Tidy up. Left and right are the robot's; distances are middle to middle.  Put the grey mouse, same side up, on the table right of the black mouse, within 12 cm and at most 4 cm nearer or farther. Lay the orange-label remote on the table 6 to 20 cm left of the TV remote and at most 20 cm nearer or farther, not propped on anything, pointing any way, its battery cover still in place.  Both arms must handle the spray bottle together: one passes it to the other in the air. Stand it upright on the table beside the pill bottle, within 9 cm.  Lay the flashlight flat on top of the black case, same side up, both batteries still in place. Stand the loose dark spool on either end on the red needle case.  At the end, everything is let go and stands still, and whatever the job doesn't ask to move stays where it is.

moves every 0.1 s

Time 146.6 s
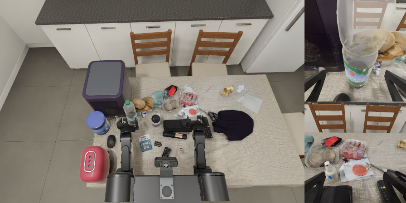C562 R574779366504534594600498497099e583791250 L453779364498535594600498503100e445792247

R497498497497496497460
R494495493494492494460
R492487489492486489468
R488480486491482487489
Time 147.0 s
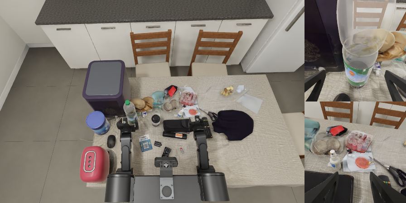C562 R571781362494547588599489513053e591789251 L453780364498535594600498503100e445792247

R488476487492481486500
R487477487493481486500
R486484487492481486500
R486490486491480486500
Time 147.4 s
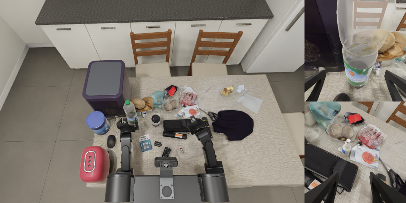C562 R565777356481563575587476542053e605783257 L453780364498535594600498503100e445792247

R486496487491480486500
R487501487491481485500
R486509486489481486500
R486515487489481487500e528474526
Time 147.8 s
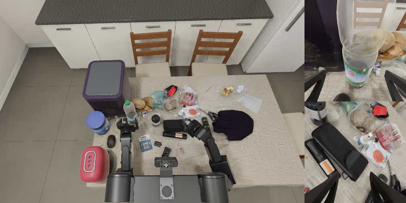C562 R559779349475577558566470569053e615776266 L453780364498535594600498503100e445792247

R489525488488482486500e528472526
R493535487487482484500
R490540487487482485500
R489543486486482486500e506483529
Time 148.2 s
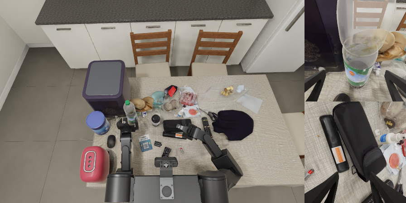C562 R554792342479590537538473588053e622768275 L453780364498535594600498503100e445792247

R489540488487484488500e505481532
R496536491489485486500
R497527493491490490500
R496519496494494494500e500488521
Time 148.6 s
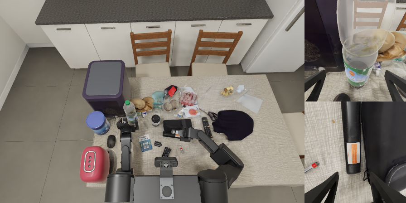C562 R551805337488597521517481597053e622763284 L453780364498535594600498503100e445792247

R494508500498497498500e502489516
R501501503
R506501503
R504500503
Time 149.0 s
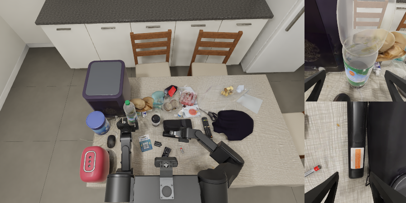C562 R550806337488597519514482597053e622761288 L453780364498535594600498503100e445792247

R504500503
R503500503
R502500502
hold
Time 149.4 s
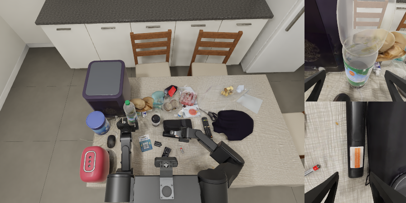C562 R550806337489597519514482597053e623761288 L453780364498535594600498503100e445792247

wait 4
R500507502
R499514503
R499523503
R496528501e497499507
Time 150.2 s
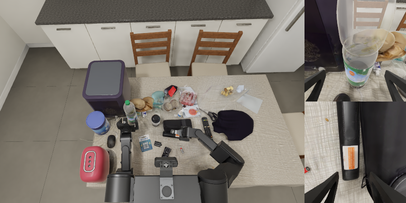C562 R552811340489597521516481597053e622761288 L453780364498535594600498503100e445792247

R492529498497499501500e495499508
R495524499
R497515503
R493511501
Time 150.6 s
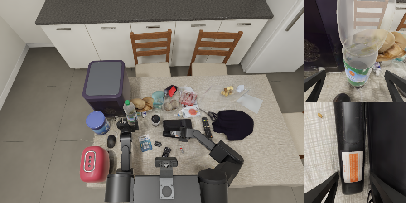C562 R552819341489597520516482597053e622761290 L453780364498535594600498503100e445792247

R491507498
R492504497
R494502497499499500492
R493502497500499501492
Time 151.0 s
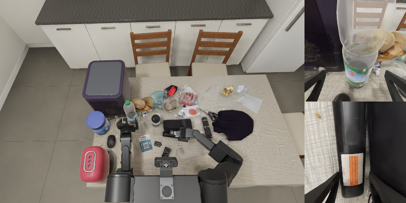C562 R551819341489597520516482597048e621761290 L453780364498535594600498503100e445792247

R492502497500499501485
R494502497499499501485
R497501497499499500485
R499501498500500500492
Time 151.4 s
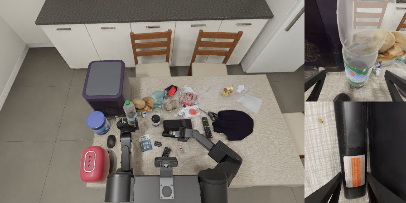C562 R550820341489597520515482597041e620762290 L453780364498535594600498503100e445792247

R499501498500500500492
R499501498499499500492
R499501498
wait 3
R500493496
R500486493
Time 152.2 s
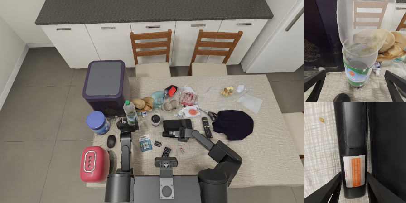C562 R550819340490598518515483598041e621761289 L453780364498535594600498503100e445792247

R517481486
R532477481
R558485478
R565490480
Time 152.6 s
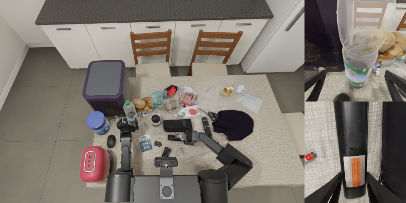C562 R563815332488598517514485598041e631754282 L453780364498535594600498503100e445792247

R553497485
R539502490
R516505497
R509509500
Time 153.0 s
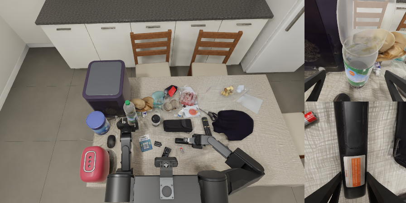C562 R574818328488598518513484598041e639747275 L453780364498535594600498503100e445792247

R507507503
R507506503
R504502502
R502500502
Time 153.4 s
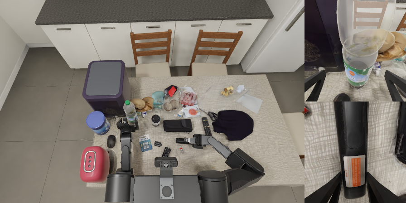C562 R576819328489598518514483598041e639747275 L453780364498535594600498503100e445792247

R502500502
R502500502
R502500502
R502500502
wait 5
R502501500500501500517
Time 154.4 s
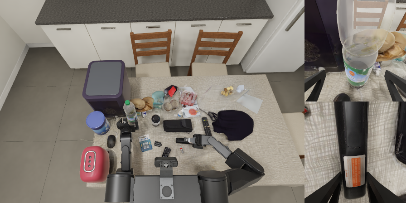C562 R576820328489598519514483598043e639748275 L453780364498535594600498503100e445792247

R502501500500501500517
R501500499500500500513
R499498499
R499498499
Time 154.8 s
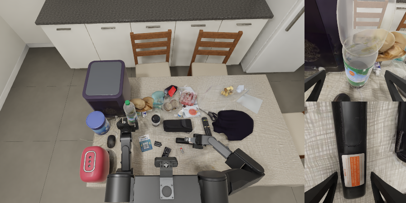C562 R577820329489598519515483597056e639747274 L453780364498535594600498503100e445792247

R499498500
R499498500
R500488498
R501477496
R498461505502502504500
R496449518505505508500
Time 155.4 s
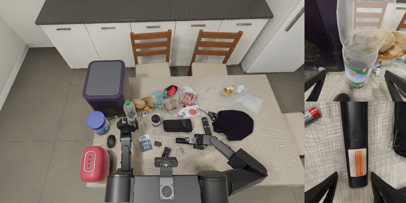C562 R576813327486598516518487597056e640745274 L453780364498535594600498503100e445792247

R488447541508510513500
R483450556509514517500
R481461564509516520500
R480472565507517522500
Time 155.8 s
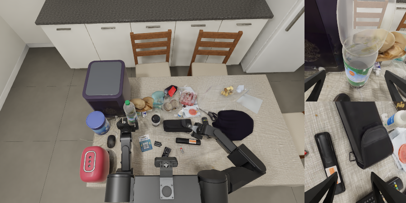C562 R569796346466589530540485591056e639745277 L453780364498535594600498503100e445792247

R483484565505519521500
R484490566506519521500
R484498560505517520500
R487503554503516518500
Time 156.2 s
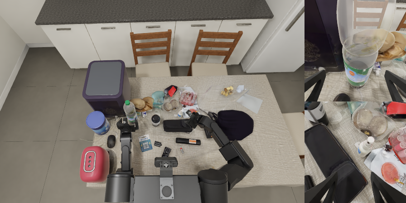C562 R560794368451575545563494578056e630755284 L453780364498535594600498503100e445792247

R493502541502512513500e476521513
R496500530502508508500e482515510
R500497517502505504500
R502498508
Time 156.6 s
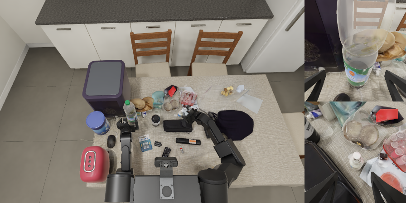C562 R558795376448569550570500572056e624760287 L453780364498535594600498503100e445792247

R502495506
R502496506
R502496505
R502496505
R501496505
R500496504
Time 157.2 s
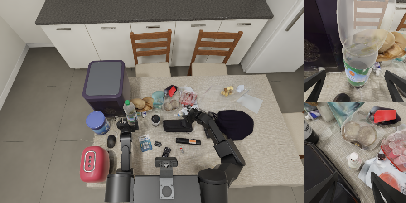C562 R559794378448569551570500571056e624760287 L453780364498535594600498503100e445792247

R500497503
R499499501
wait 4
R496505502
R492509505
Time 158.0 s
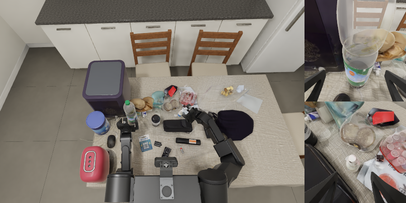C562 R558794379448568552571499571056e623760288 L453780364498535594600498503100e445792247

R486515508
R485518510
R486519509
R489517507
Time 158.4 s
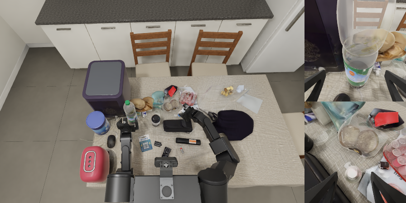C562 R553799383448567553571500570056e618763292 L453780364498535594600498503100e445792247

R493512505
R495510502
R498506500
R498504499
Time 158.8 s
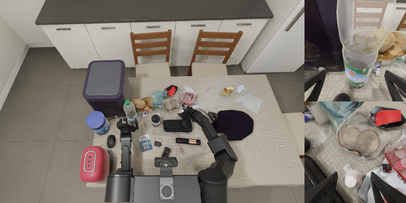C562 R552802385448568552571500570056e616763293 L453780364498535594600498503100e445792247

R498502498500499500495
R498502498500499500495
R498503498499499499490
R499503498499499499490
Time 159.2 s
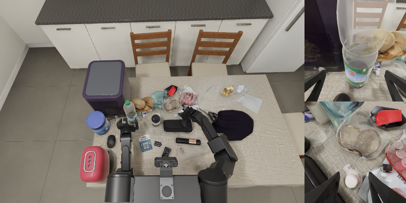C562 R552802385448568552571500571046e616763293 L453780364498535594600498503100e445792247

R499501499500499500490
R499500499500500500490
R500501499500500500490
R500501499500500500490
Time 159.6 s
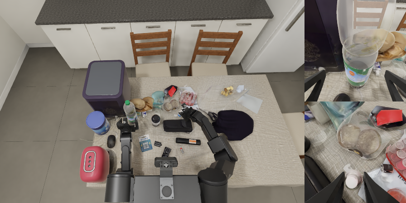C562 R552802385448568552571500571030e616763294 L453780364498535594600498503100e445792247

R499501499500500500490
R500501499500500500490
R500500499500499500490
R500500499500500500490
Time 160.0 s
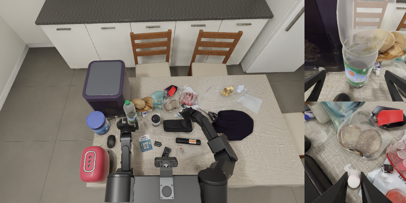C562 R551802385448568552570500571022e616763294 L453780364498535594600498503100e445792247

R500501500500500500495
R500500500500500500495
R500500500500500500495
R500501499500500500505
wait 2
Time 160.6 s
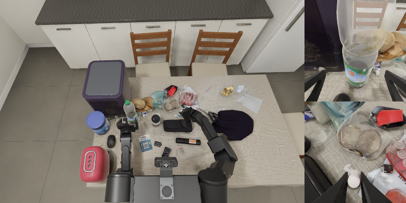C562 R551802385448568552571500571021e616763294 L453780364498535594600498503100e445792247

R500490500 L515501497500504500463
R500480500 L529503494500509500463
R500465501 L550505489499515500476
R499450503 L563506483499518500500
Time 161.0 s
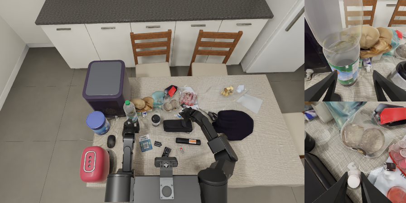C562 R551799383449571549570502571021e617762294 L465781362510536593599500490060e446792246

R500439503505497501500 L571504482500520500500
R497438500505494501500 L570504482500520500500
R491450487504486501500 L568504483500520500500
R485459478504479501500 L567505483500519500500
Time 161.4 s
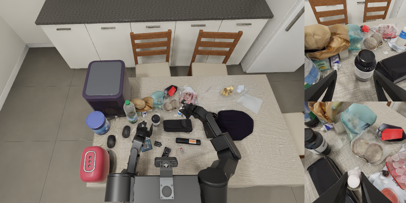C562 R547781379441569542559502581021e620757296 L492782356535536586593500462061e448793246

R485474473503477500500 L567507483499519500500
R483484472502476499500 L568509484498519500500
R481492470501475499500 L562510487498518501500
R483493472501476500500 L557507491499516501500
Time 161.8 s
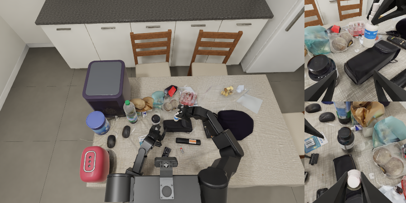C562 R539775365429568519526500597021e622752300 L517785349556537574580499440061e452793250

R487494477501479500500 L541506495499511501500
R490497480500481499500 L529506496499508501500e500499517
R492497487500487500500 L513504499500504501500e494499513
R495497494500492500500e495498507 L505503501
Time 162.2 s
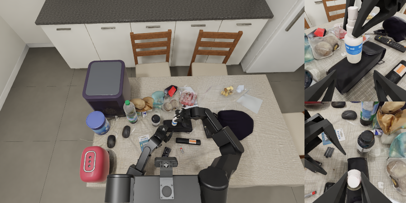C562 R536775357427569501501500600021e621749303 L528785347563538568574500432061e453793255

R496497498500496500500 L500504502
R496496502 L499503502
R499496503 L499502502
R500496503 L499502502
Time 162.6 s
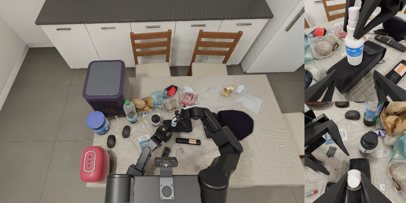C562 R535775356427569499499500600021e620750304 L528786347563538568574500432061e453793255

R500496503 L499502502
R500497503
R500498502
hold
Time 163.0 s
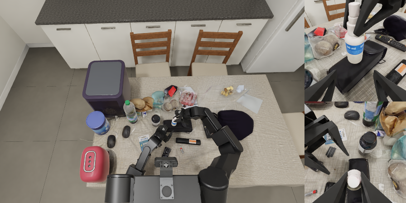C562 R535774357427569500499499600021e620749304 L528786348563538568574500432061e453793256

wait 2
L505500505
L509500509
L516499516
L523498519
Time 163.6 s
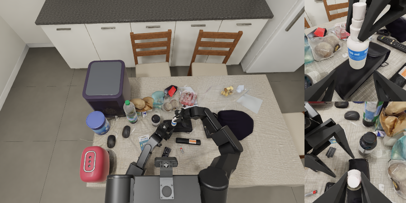C562 R535774357427568500499500600021e620749304 L530787352562538568574500433061e454793260

L525498519e513497528
L522500517e508496527
L517501510
L511502506
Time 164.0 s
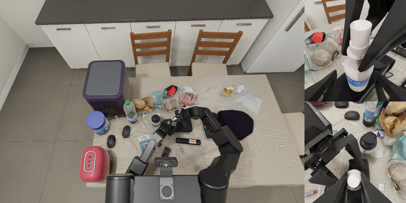C562 R535774357427568500499500600021e620749304 L536786359562538569574501433061e457792269

L509501501
L507498500e501499505
L505497499500500499495e500499504
L504498498500501500495
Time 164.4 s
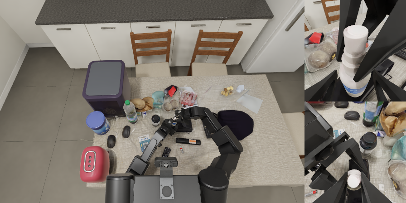C562 R535774357427568500499500600021e620749304 L538786359562538569574500433058e458791271

L501500499500500501490
L501500499500501500490
L502500498500501500490
L501500499500500500490
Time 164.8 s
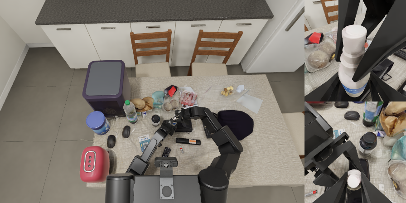C562 R535774357427568500499500600021e620749304 L538786359563538568574500433042e458791271

L500500500500500500490
L500500500500500500490
L500500500500500500490
L500500499500500500495
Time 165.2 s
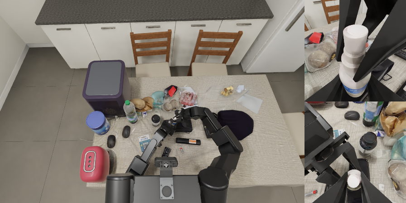C562 R535774356427568499499500600021e620749304 L538786359562538568574500433036e458791271

L501499499500500500495
L501499500500500500495
L501499499500500500505
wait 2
R500500500500500500515
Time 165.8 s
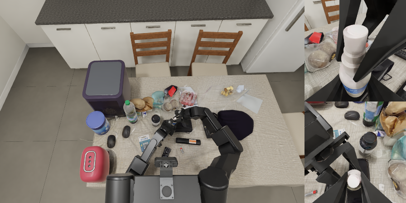C562 R535774356427569499499500600023e620749304 L538786359562538568574500433036e458791271

R500500500500500500515
R500500500500500500511
hold
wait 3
R508493499
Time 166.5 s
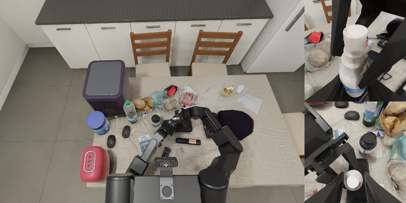C562 R534774356427568499499500600035e621749304 L538786359562539568574500433036e458791271

R516486499
R529480505501506499508
R540478509501512498508 Le493498506
R529493510502519499505 L487504493500497500500e485500494
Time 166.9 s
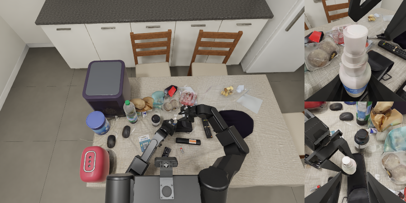C562 R545767361427568509513500599042e626745301 L538787359562539568574500433036e457791269

R516508512503524499500 L475508486501494501500
R504522504500524501500 L454512479501488500500
R500523504500524501500 L444520471500485499500
R499516508502524502500 L438527486500484500500
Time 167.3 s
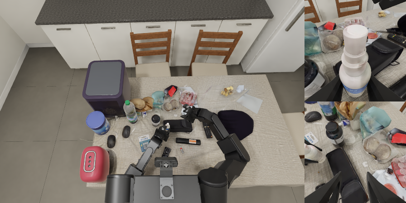C562 R550775369438569538551499586042e627753291 L522794351551539577584500445036e449793257

R496514508502524502500 L440530502500484499500
R497517508501524502500 L454529514500487500500
R496517508501524502500 L466537514498491501500
R498517509501525502500 L481538507497495501500
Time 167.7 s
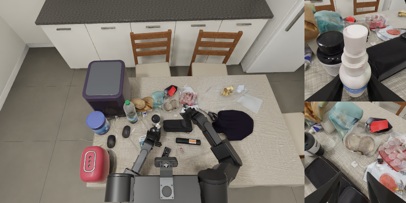C562 R552783376458568560581497559042e620764287 L507803355539535585591501458036e444792250

R497517509501525502500 L489534502496497501500
R497519509501524502500 L493527500497498501500
R497520510500525502500 L494524499
R500523511499526502500e456528498 L495519499
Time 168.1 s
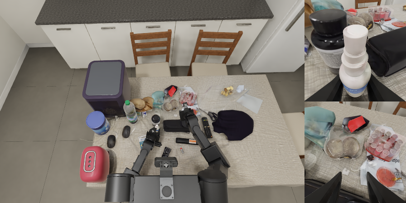C562 R553788383484565574597497523042e606775286 L505811356538537585591501459036e444792250

R502529512498526502500e453525501 L496515499
R504532512498527502500 L496510499
R506532513498527501500 L496507499
R505530514498527501500 L497504499
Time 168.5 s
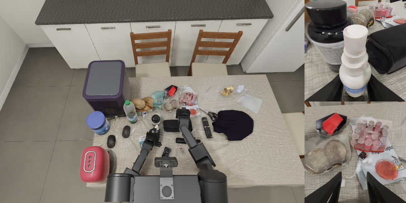C562 R555798388513565575599499484042e587782289 L505813355538538585591501459036e444792250

R505527516498528501500 L497504499
R505522517498525501500 L497504499
R505522516498523500500 L497504499
R507519510498517499500 L498503499
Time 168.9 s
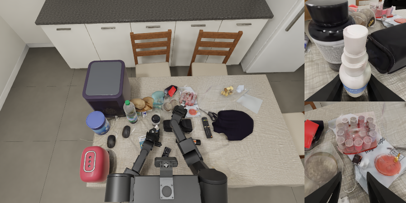C562 R557805395537564567587501451042e570782296 L505813355537538585591500459036e444792250

R503516505497511500500 L499502499
R505509501498505500500
R504505500
R504500500
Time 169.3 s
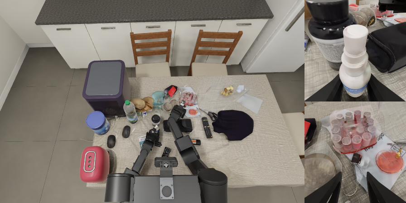C562 R557808396541566563584500446042e565780299 L505814355537538585592500460036e444792250

R504500500
R504500500
R504500501
R504500501
R503500500
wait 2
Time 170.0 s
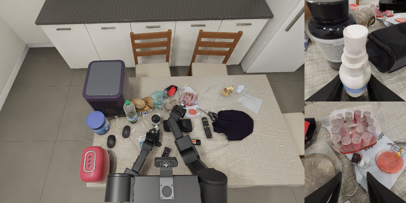C562 R557808396541566563584500446042e565780299 L505814355537538585592500460036e444792250

L500500500500500500516
L500500500500500500516
L500500500500500500512
hold
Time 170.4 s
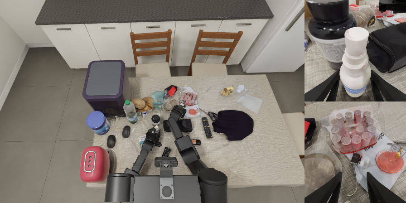C562 R557808396541566563584500446042e565780299 L505814355537538585592500460051e444792250

hold
hold
hold
L496495492
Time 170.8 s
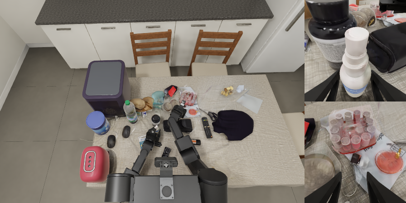C562 R558808396541566563584500446042e565780299 L504814355537538585592500460051e444792249

L492490483
L484480471
L480469467501499499500
L462470481498493500537
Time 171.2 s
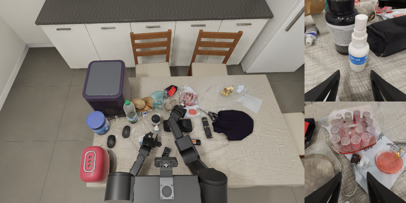C562 R558808396541566563584500446042e565780299 L497811344535543583593499462057e438790239

L447476495495488500537
L435482511494484502524
L433486515493483502506
L435490516492484502500
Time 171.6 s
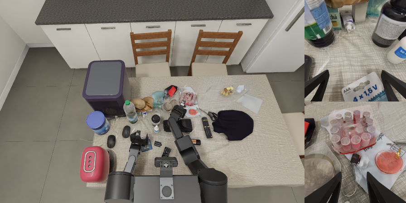C562 R558808396541566563584499446042e565780299 L472810345515557581599497484088e433788235

L434489518492484503500
L438485521494485503500
L444485521495486502500
L461490515496490501500
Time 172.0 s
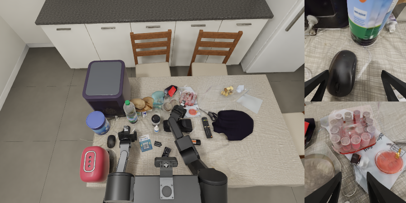C562 R558808396541566563584499446042e565780299 L448808349497566575600499505088e429786239

L473493512498493501500
L489497507498497501500
L496498505
L499496505
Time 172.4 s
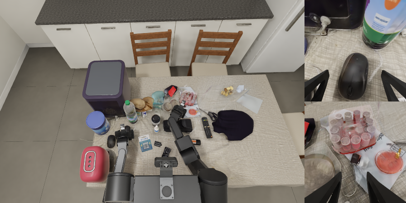C562 R558808396541566563584499446042e565780299 L444808350493568573600500509088e428786241

L500496505
L500496505
L500496505
L500497503
L499499501
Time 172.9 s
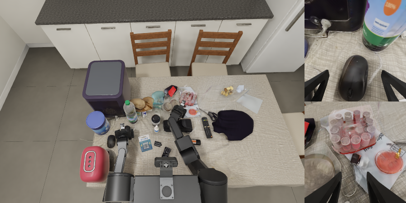C562 R558808396541566563584499446042e565780299 L443807351493568573600500510088e428786242

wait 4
L501506501499500500500
L502513502498500500500
L501520501496500499500
L502524501496500499500
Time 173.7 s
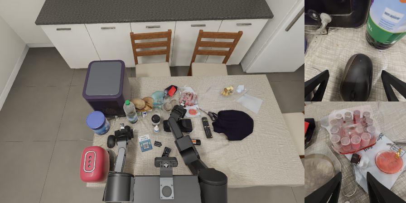C562 R558808396541566563584499446042e565780299 L442812352492570571599501510088e427786243

L503523500496500499500
L505522499496500499500
L506515500497501498500
L507510500
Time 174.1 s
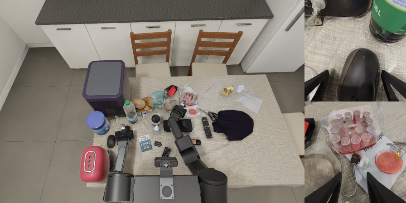C562 R558808396541566563584499446042e565780299 L441818352492573567599502510088e428787244

L506504501
L505502500
L506501500500500499495
L506501500500500499495
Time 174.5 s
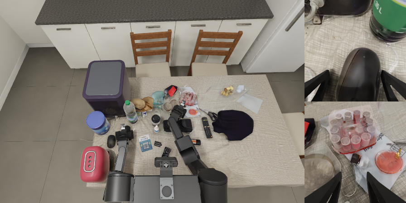C562 R558808396541566563584500446042e565780299 L441819352492574567599502510085e428787244

L506501500500500498490
L506500500500500498490
L504500500500500499490
L502500500501500499490
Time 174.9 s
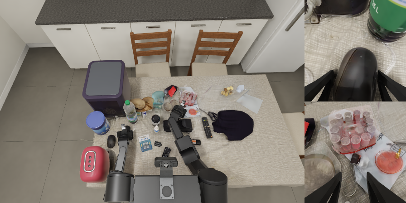C562 R558808396541566563584500446042e565780299 L442819352493574567599501510069e428787244

L501500500501500500490
L501500500500500500490
L501501499500500500490
L501500500500500500495
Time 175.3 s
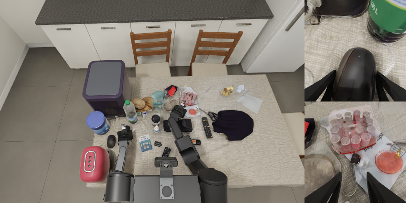C562 R558808396541566563584500446042e565780299 L443819352493573568599501510064e429787244

L501500499500500500495
L501501499500501500495
L501500499500501500505
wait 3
L500492499500499500500
L499485497
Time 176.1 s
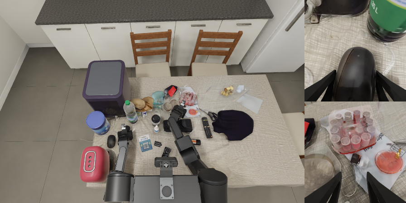C562 R558808396541566563584500446042e565780299 L443819351493574566599500511061e429787243

L492483478501490500500
L484481459502482500505
L490493450501483498500
L489499458501485500500
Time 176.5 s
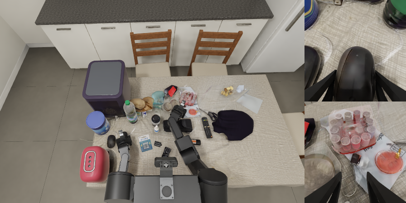C562 R558808396541566563584500446042e565780299 L439817337480575563595500530060e435787232

L490501479502490501500
L495503493503496500500
L496504499
L495507497
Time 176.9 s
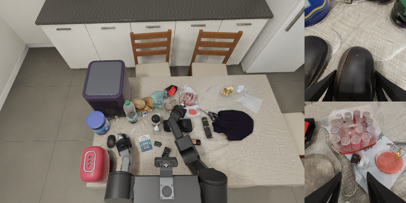C562 R558808396541566563584500446042e565780299 L438817334476573564594500535060e438788228

L496507496
L496505496
L496503496
L496503496
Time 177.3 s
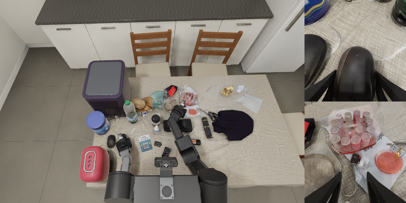C562 R558808396541566563584500446042e565780299 L438818334476573564593500536060e438788228

L496503497
L497502498
L498501499
hold
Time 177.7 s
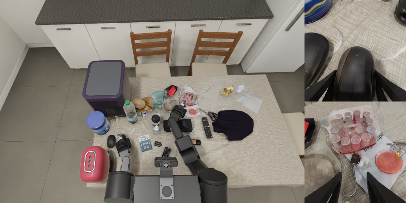C562 R558808396541566563584500446042e565780299 L437819333475573564593500536060e438787227

hold
hold
R503505505 L500501500499500500519
R506509509 L500501500499500500519
R510516512 L500500500500500500514
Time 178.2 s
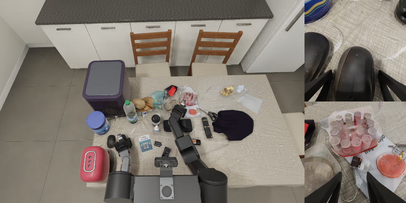C562 R559809398541565564584500446042e565780300 L437819333475573563593500536077e438787227

R512518515
R511518514 L500492500502500501500
R509517511 L500483500505500502500
R506514507e504492511 L500470501510500504500
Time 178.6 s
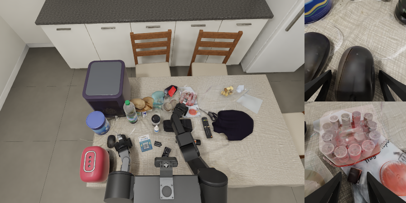C562 R563815403541565564584501445042e566777303 L437817333474571565593501536079e438787226

R503511504e505493510 L501456502514500505500
R503503503 L503451503517501505500
R504501502 L503450502518501506500
R502501501 L503463500513500505500
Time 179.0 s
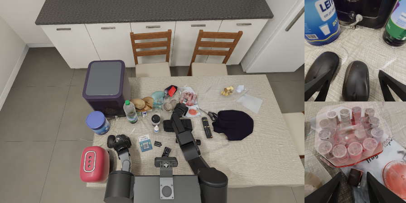C562 R563816404541566563584500445042e567776305 L436802334469555577593501537079e439786222

L503473500510500503500
R501500501500500499495 L503483501506501501500
R501500501500500499495 L502490500503501501500
R501500501500500499492 L501492500
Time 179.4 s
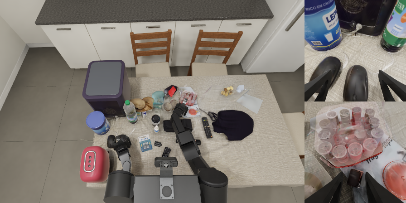C562 R564816404541565563584500445037e567776305 L436799334468551580593500537079e440786221

R501501500500500500492 L502492500
R500500500500500500492 L502493500
R501500500500500500492 L501492501
R500500500500500500492 L500493501
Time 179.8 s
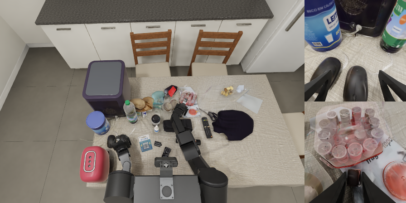C562 R564817404542565563584500445024e567776305 L436798334468550581593500537079e440786221

R500500500500500500492 L500496500
R500500500500500500492 L500498500
R500500500500500500492
R500500500500500500495
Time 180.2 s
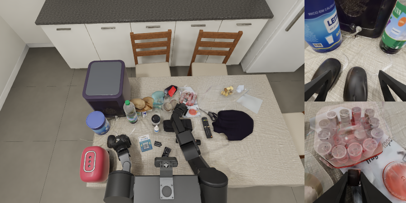C562 R564817404542565563584500445021e567776305 L436797334468549581593500537079e440786221

R500500500500500500495
R500500500500500500506
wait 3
R500491500
R500483500
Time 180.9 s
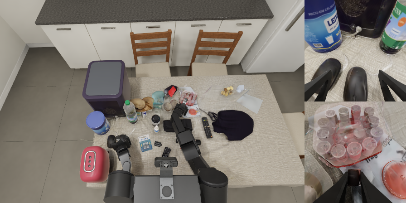C562 R564816404542567561583499445021e568775306 L436797334468549581593500537079e440786221

R502473500496494496500
R502466500493488493500
R506471502491483490500
R505481502488481489500
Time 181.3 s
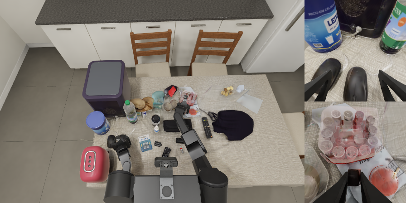C562 R566810402538573556591482462021e578773307 L436797334468549581593500537079e440786221

R504489500487480489500
R504491498486480489500
R506491498486480489500
R505490500486480489500
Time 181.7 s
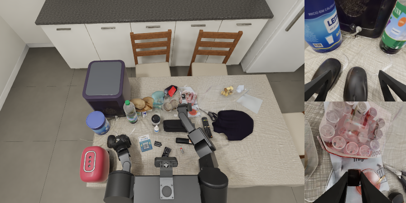C562 R569810400536580548592461496021e589767310 L436797334468549581593500537079e440786221

R503490499486481489500
R502492498486480489500
R502494498485480490500
R505494498485481490500
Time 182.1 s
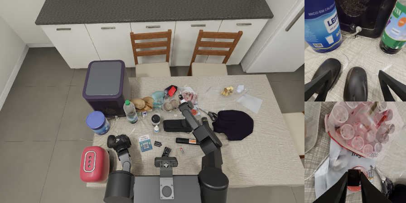C562 R571809398536585538581451532021e596759314 L436797334468549581593500537079e440786221

R506494499485481489500
R508497497484482488500
R510500495483482488500
R510501496483482488500
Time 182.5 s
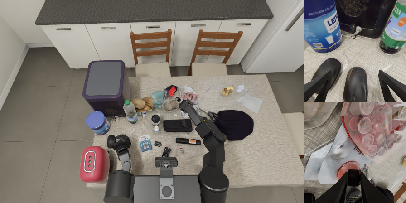C562 R573808396541587529558451565021e599751319 L436797334468549581593500537079e440786221

R511500497484483488500
R510500497483483488500
R510500496483482488500e495476517
R509500496483483488500e492476518
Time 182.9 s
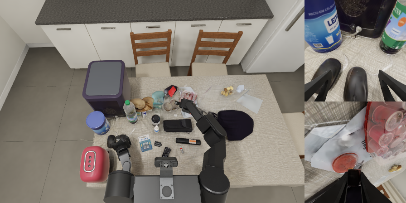C562 R577808394549585520530463588021e597743325 L436797334468549581593500537079e440786221

R509499497484482487500
R507501497483482488500
R501502496483481489500
R499501497483482489500
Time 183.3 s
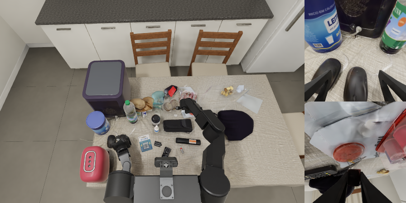C562 R581808392558581513499484599021e592736331 L436797334468549581593500537079e440786221

R501505499485484489500
R502510499487486490500
R499514498492492494500
R497515499497497498500
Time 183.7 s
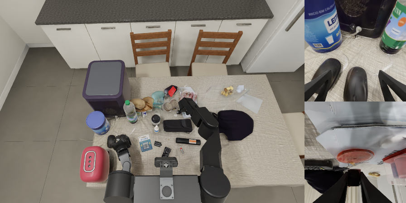C562 R583812391564576511482500598021e584733334 L436797334468549581593500537079e440786221

R497512500
R496509499
R494505499
R493504499
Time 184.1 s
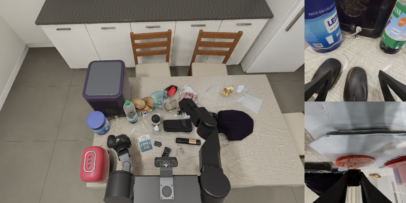C562 R584814391564576511483500599021e582733335 L436797334468549581593500537079e440786221

R493503499
R493503499
R492504499
R493503499
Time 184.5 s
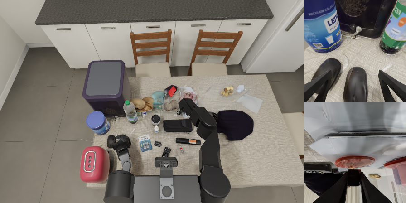C562 R583814392564576511482500598021e581733335 L436797334468549581593500537079e440786221

R494502499
R497502499
R498502499
R498502499
R499502499
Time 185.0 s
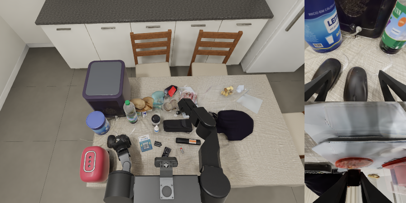C562 R582814392564576512482500598021e580733335 L436797334468549581593500537079e440786221

R500502499
hold
hold
hold
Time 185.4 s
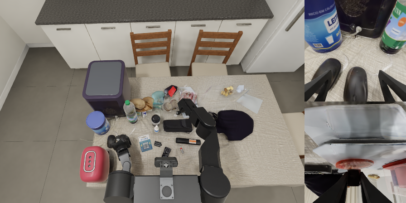C562 R582814391564576512482500598021e580734335 L436797334468549581593500537079e440786221

hold
hold
R500500500500500500519
R500500500500500500519
R500500500500500499512
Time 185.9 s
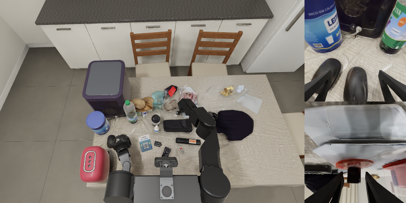C562 R582814391564576512482500598038e580734335 L436797334468549581593500537079e440786221

hold
hold
hold
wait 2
R501493499499501506500
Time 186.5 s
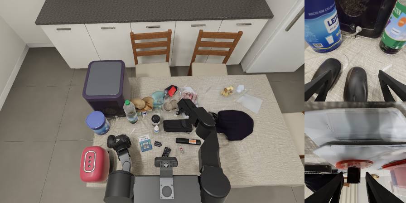C562 R581814391564576511482501598039e581733335 L436797334468549581593500537079e440786221

R500486499498501513500
R499473501498500522500
R499461504498499527500
R486452494498493524531
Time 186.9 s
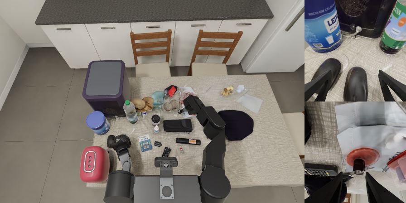C562 R581807387540592503482505598045e594730332 L436797334468549581593500537079e440786221

R473452478498489519531
R460463462497483515518
R458471452496480511500e529478490
R460474448496479508500e521469496
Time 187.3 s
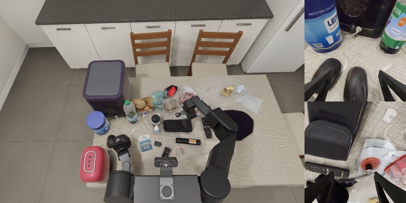C562 R567796371520598500465507593068e608725327 L436797334468549581593500537079e440786221

R463468449497478506500
R460472450498479508500
R458483444496479509500
R459495441494480509500e499491503
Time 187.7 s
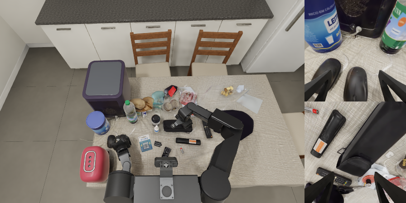C562 R551788352508600497442507581068e610720327 L436797334468549581593500537079e440786221

R460503440494480509500e494496505
R464509444496479507500
R457513444495480510500
R455524439493481510500
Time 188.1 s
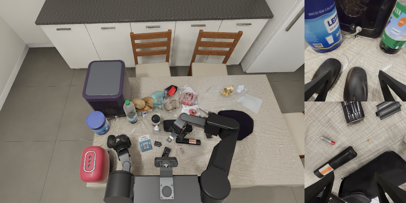C562 R539795331501600491424506565068e606725328 L436797334468549581593500537079e440786221

R457526440493481510500e477540499
R461520448494483510500e477534499
R466516454495485508500
R475512464496489506500
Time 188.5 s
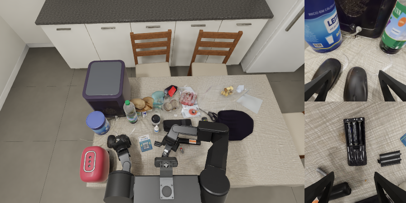C562 R526805313494598483412503548068e598739327 L436797334468549581593500537079e440786221

R482507473496492505500
R491499488499495503500
R494495497500498503500
R496494498
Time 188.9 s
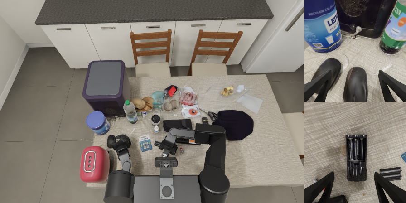C562 R523808309493598480410502544068e596743326 L436797334468549581593500537079e440786221

R496494498e499496503
R497495498e499496503
R499495499
R499495501
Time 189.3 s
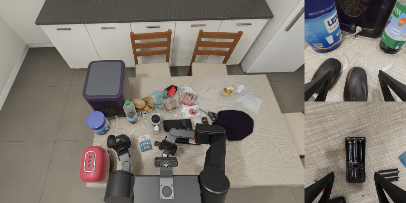C562 R522807308491597480410501544068e596743326 L436797334468549581593500537079e440786221

R499496502
R499498502
hold
hold
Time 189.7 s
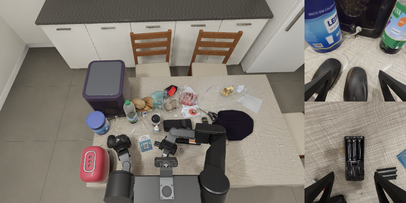C562 R522806308491598480410500543068e596743326 L436797334468549581593500537079e440786221

hold
R500507498
R499514496
R498522491
R496528489e493518492
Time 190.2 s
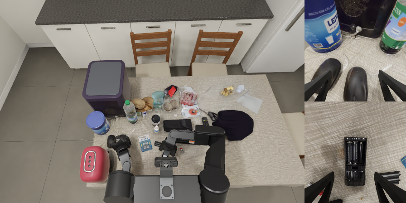C562 R521811307490598482409498541068e595746324 L436797334468549581593500537079e440786221

R496526492e492513495
R500523497
R501519497
R500516494498501498500
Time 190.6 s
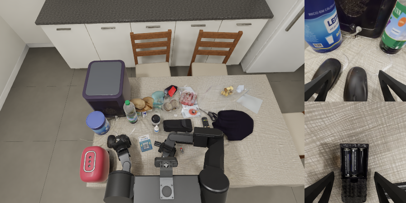C562 R521818306490598482409499542068e594749323 L436797334468549581593500537079e440786221

R500510497e495501501
R500506500e496498503
R503504502500501498495
R501502505500501499495
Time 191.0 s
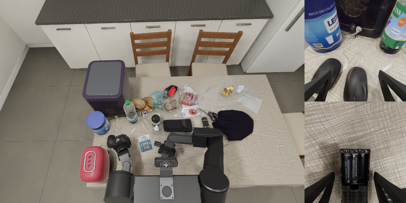C562 R520819304490598481409499541065e593750323 L436797334468549581593500537079e440786221

R502503503500501499490
R502503504500501499490
R502503503500501499490
R501502502500501499490
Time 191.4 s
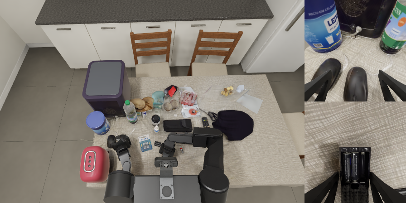C562 R521820305491598481409500542050e593750323 L436797334468549581593500537079e440786221

R500501500500501500490
R500500500500500500490
R500500499499500500490
R500500500500500500490
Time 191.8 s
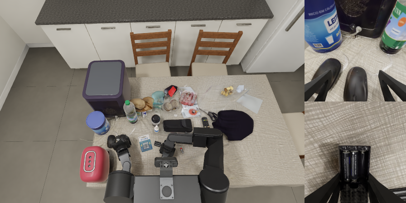C562 R521820305491598481409500542042e593750323 L436797334468549581593500537079e440786221

R499500500500500500495
R500500500500500500495
R500500500500500500495
R499500500500500500505
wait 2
R500492500
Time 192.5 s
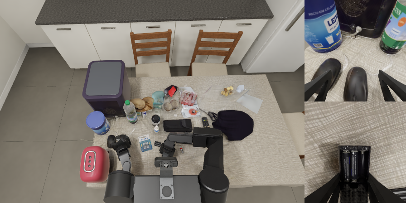C562 R521819305491598481410500543042e593749324 L436797334468549581593500537079e440786221

R500483500
R500470502
R500460500
R502458503501500502500
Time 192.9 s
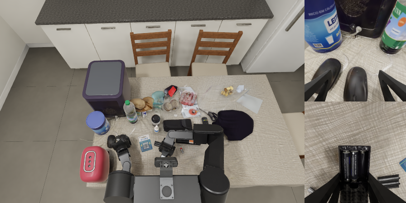C562 R519808306491598480410501545042e593742327 L436797334468549581593500537079e440786221

R505460507501503501500
R512472525502515500500
R514482540502523500500
R518492547500528500500
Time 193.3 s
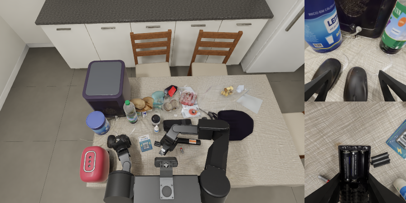C562 R522799316486598483422500563042e599732329 L436797334468549581593500537079e440786221

R516496554501530499500
R516497555501530499500
R517497554501530499500
R517496554501530500500
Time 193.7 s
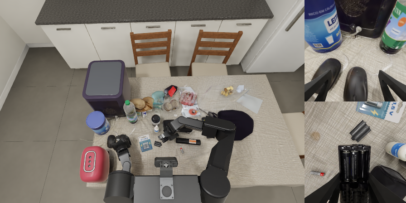C562 R526798335481598489454501589042e605729327 L436797334468549581593500537079e440786221

R518497554501530499500
R518497553501530499500
R518498554501530499500
R516503542501523500500
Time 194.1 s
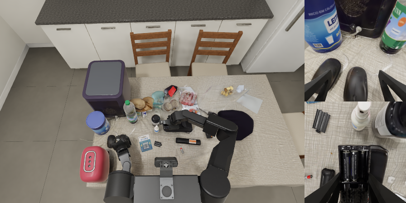C562 R530798354479598498492500600042e607729326 L436797334468549581593500537079e440786221

R513509530501516500500e501509496
R507513513500508500500e499512496
R504518503499503500500
R500516497
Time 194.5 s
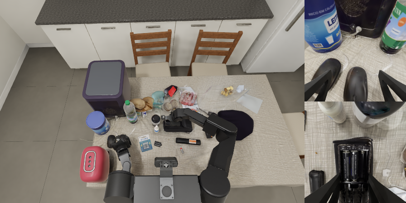C562 R533802361479598501502499600042e607731325 L436797334468549581593500537079e440786221

R498510498
R500506498
R500504497
R500504496
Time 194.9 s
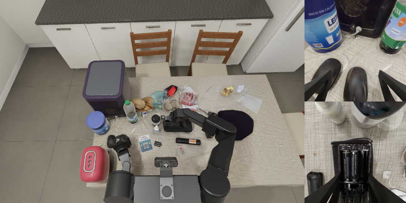C562 R533803361479598501503499600042e607732325 L436797334468549581593500537079e440786221

R500503496
R500503496
R500503497
R500502497
R500501498
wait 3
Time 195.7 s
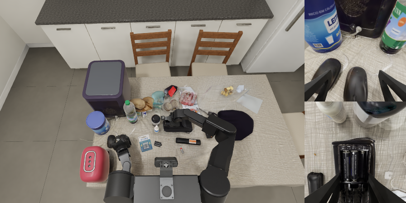C562 R533804360479598501503500600042e607732325 L436797334468549581593500537079e440786221

R500500500500500500524
R501500500500501500524
R500500500500500500516
hold
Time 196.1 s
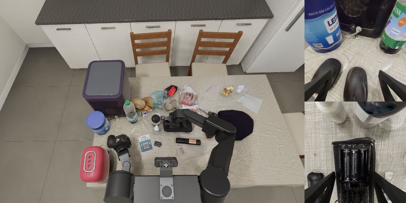C562 R533804360479598501503500600065e607732325 L436797334468549581593500537079e440786221

hold
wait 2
R502492500
R504484500
R503470500500500502500
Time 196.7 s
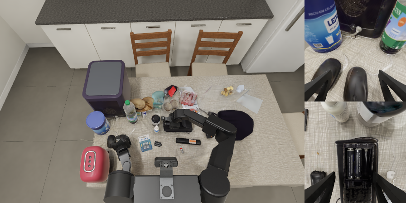C562 R533802358480598498502502600065e608732325 L436797334468549581593500537079e440786221

R505458504502500503500
R504451507503500509500
R501452504503500514500
R502465503502500511500
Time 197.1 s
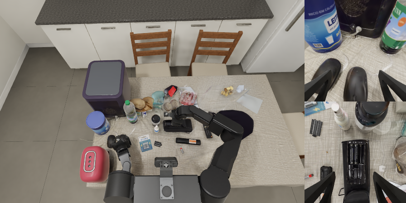C562 R534787360468595500503501600065e614726323 L436797334468549581593500537079e440786221

R501475502502500508500
R498485502502500505500e505499496
R500490500
R501495500
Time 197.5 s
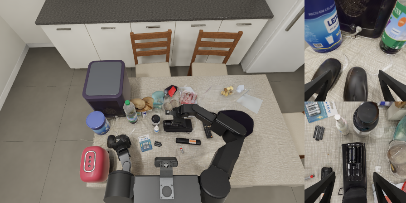C562 R534782361463593502503499600065e617725321 L436797334468549581593500537079e440786221

R501499498
R501499498
R501499498
R501499499
hold
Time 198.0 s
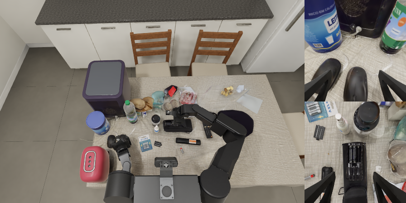C562 R534782360463593502503499600065e617725321 L436797334468549581593500537079e440786221

hold
hold
hold
hold
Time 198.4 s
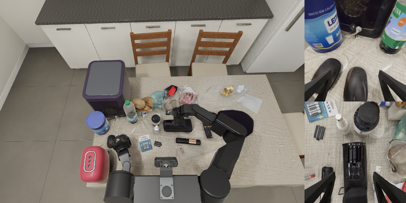C562 R534782360463593502503499600065e617725321 L436797334468549581593500537079e440786221

hold
hold
hold
hold
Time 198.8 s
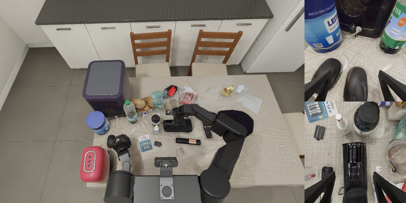C562 R534782360462593502503499600065e617725321 L436797334468549581593500537079e440786221

hold
hold
hold
hold
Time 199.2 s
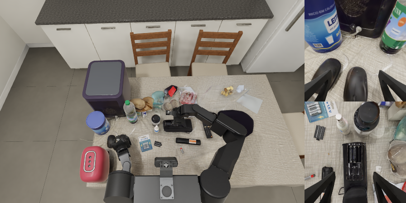C562 R534782360462593502503499600065e617725321 L436797334468549581593500537079e440786221

done
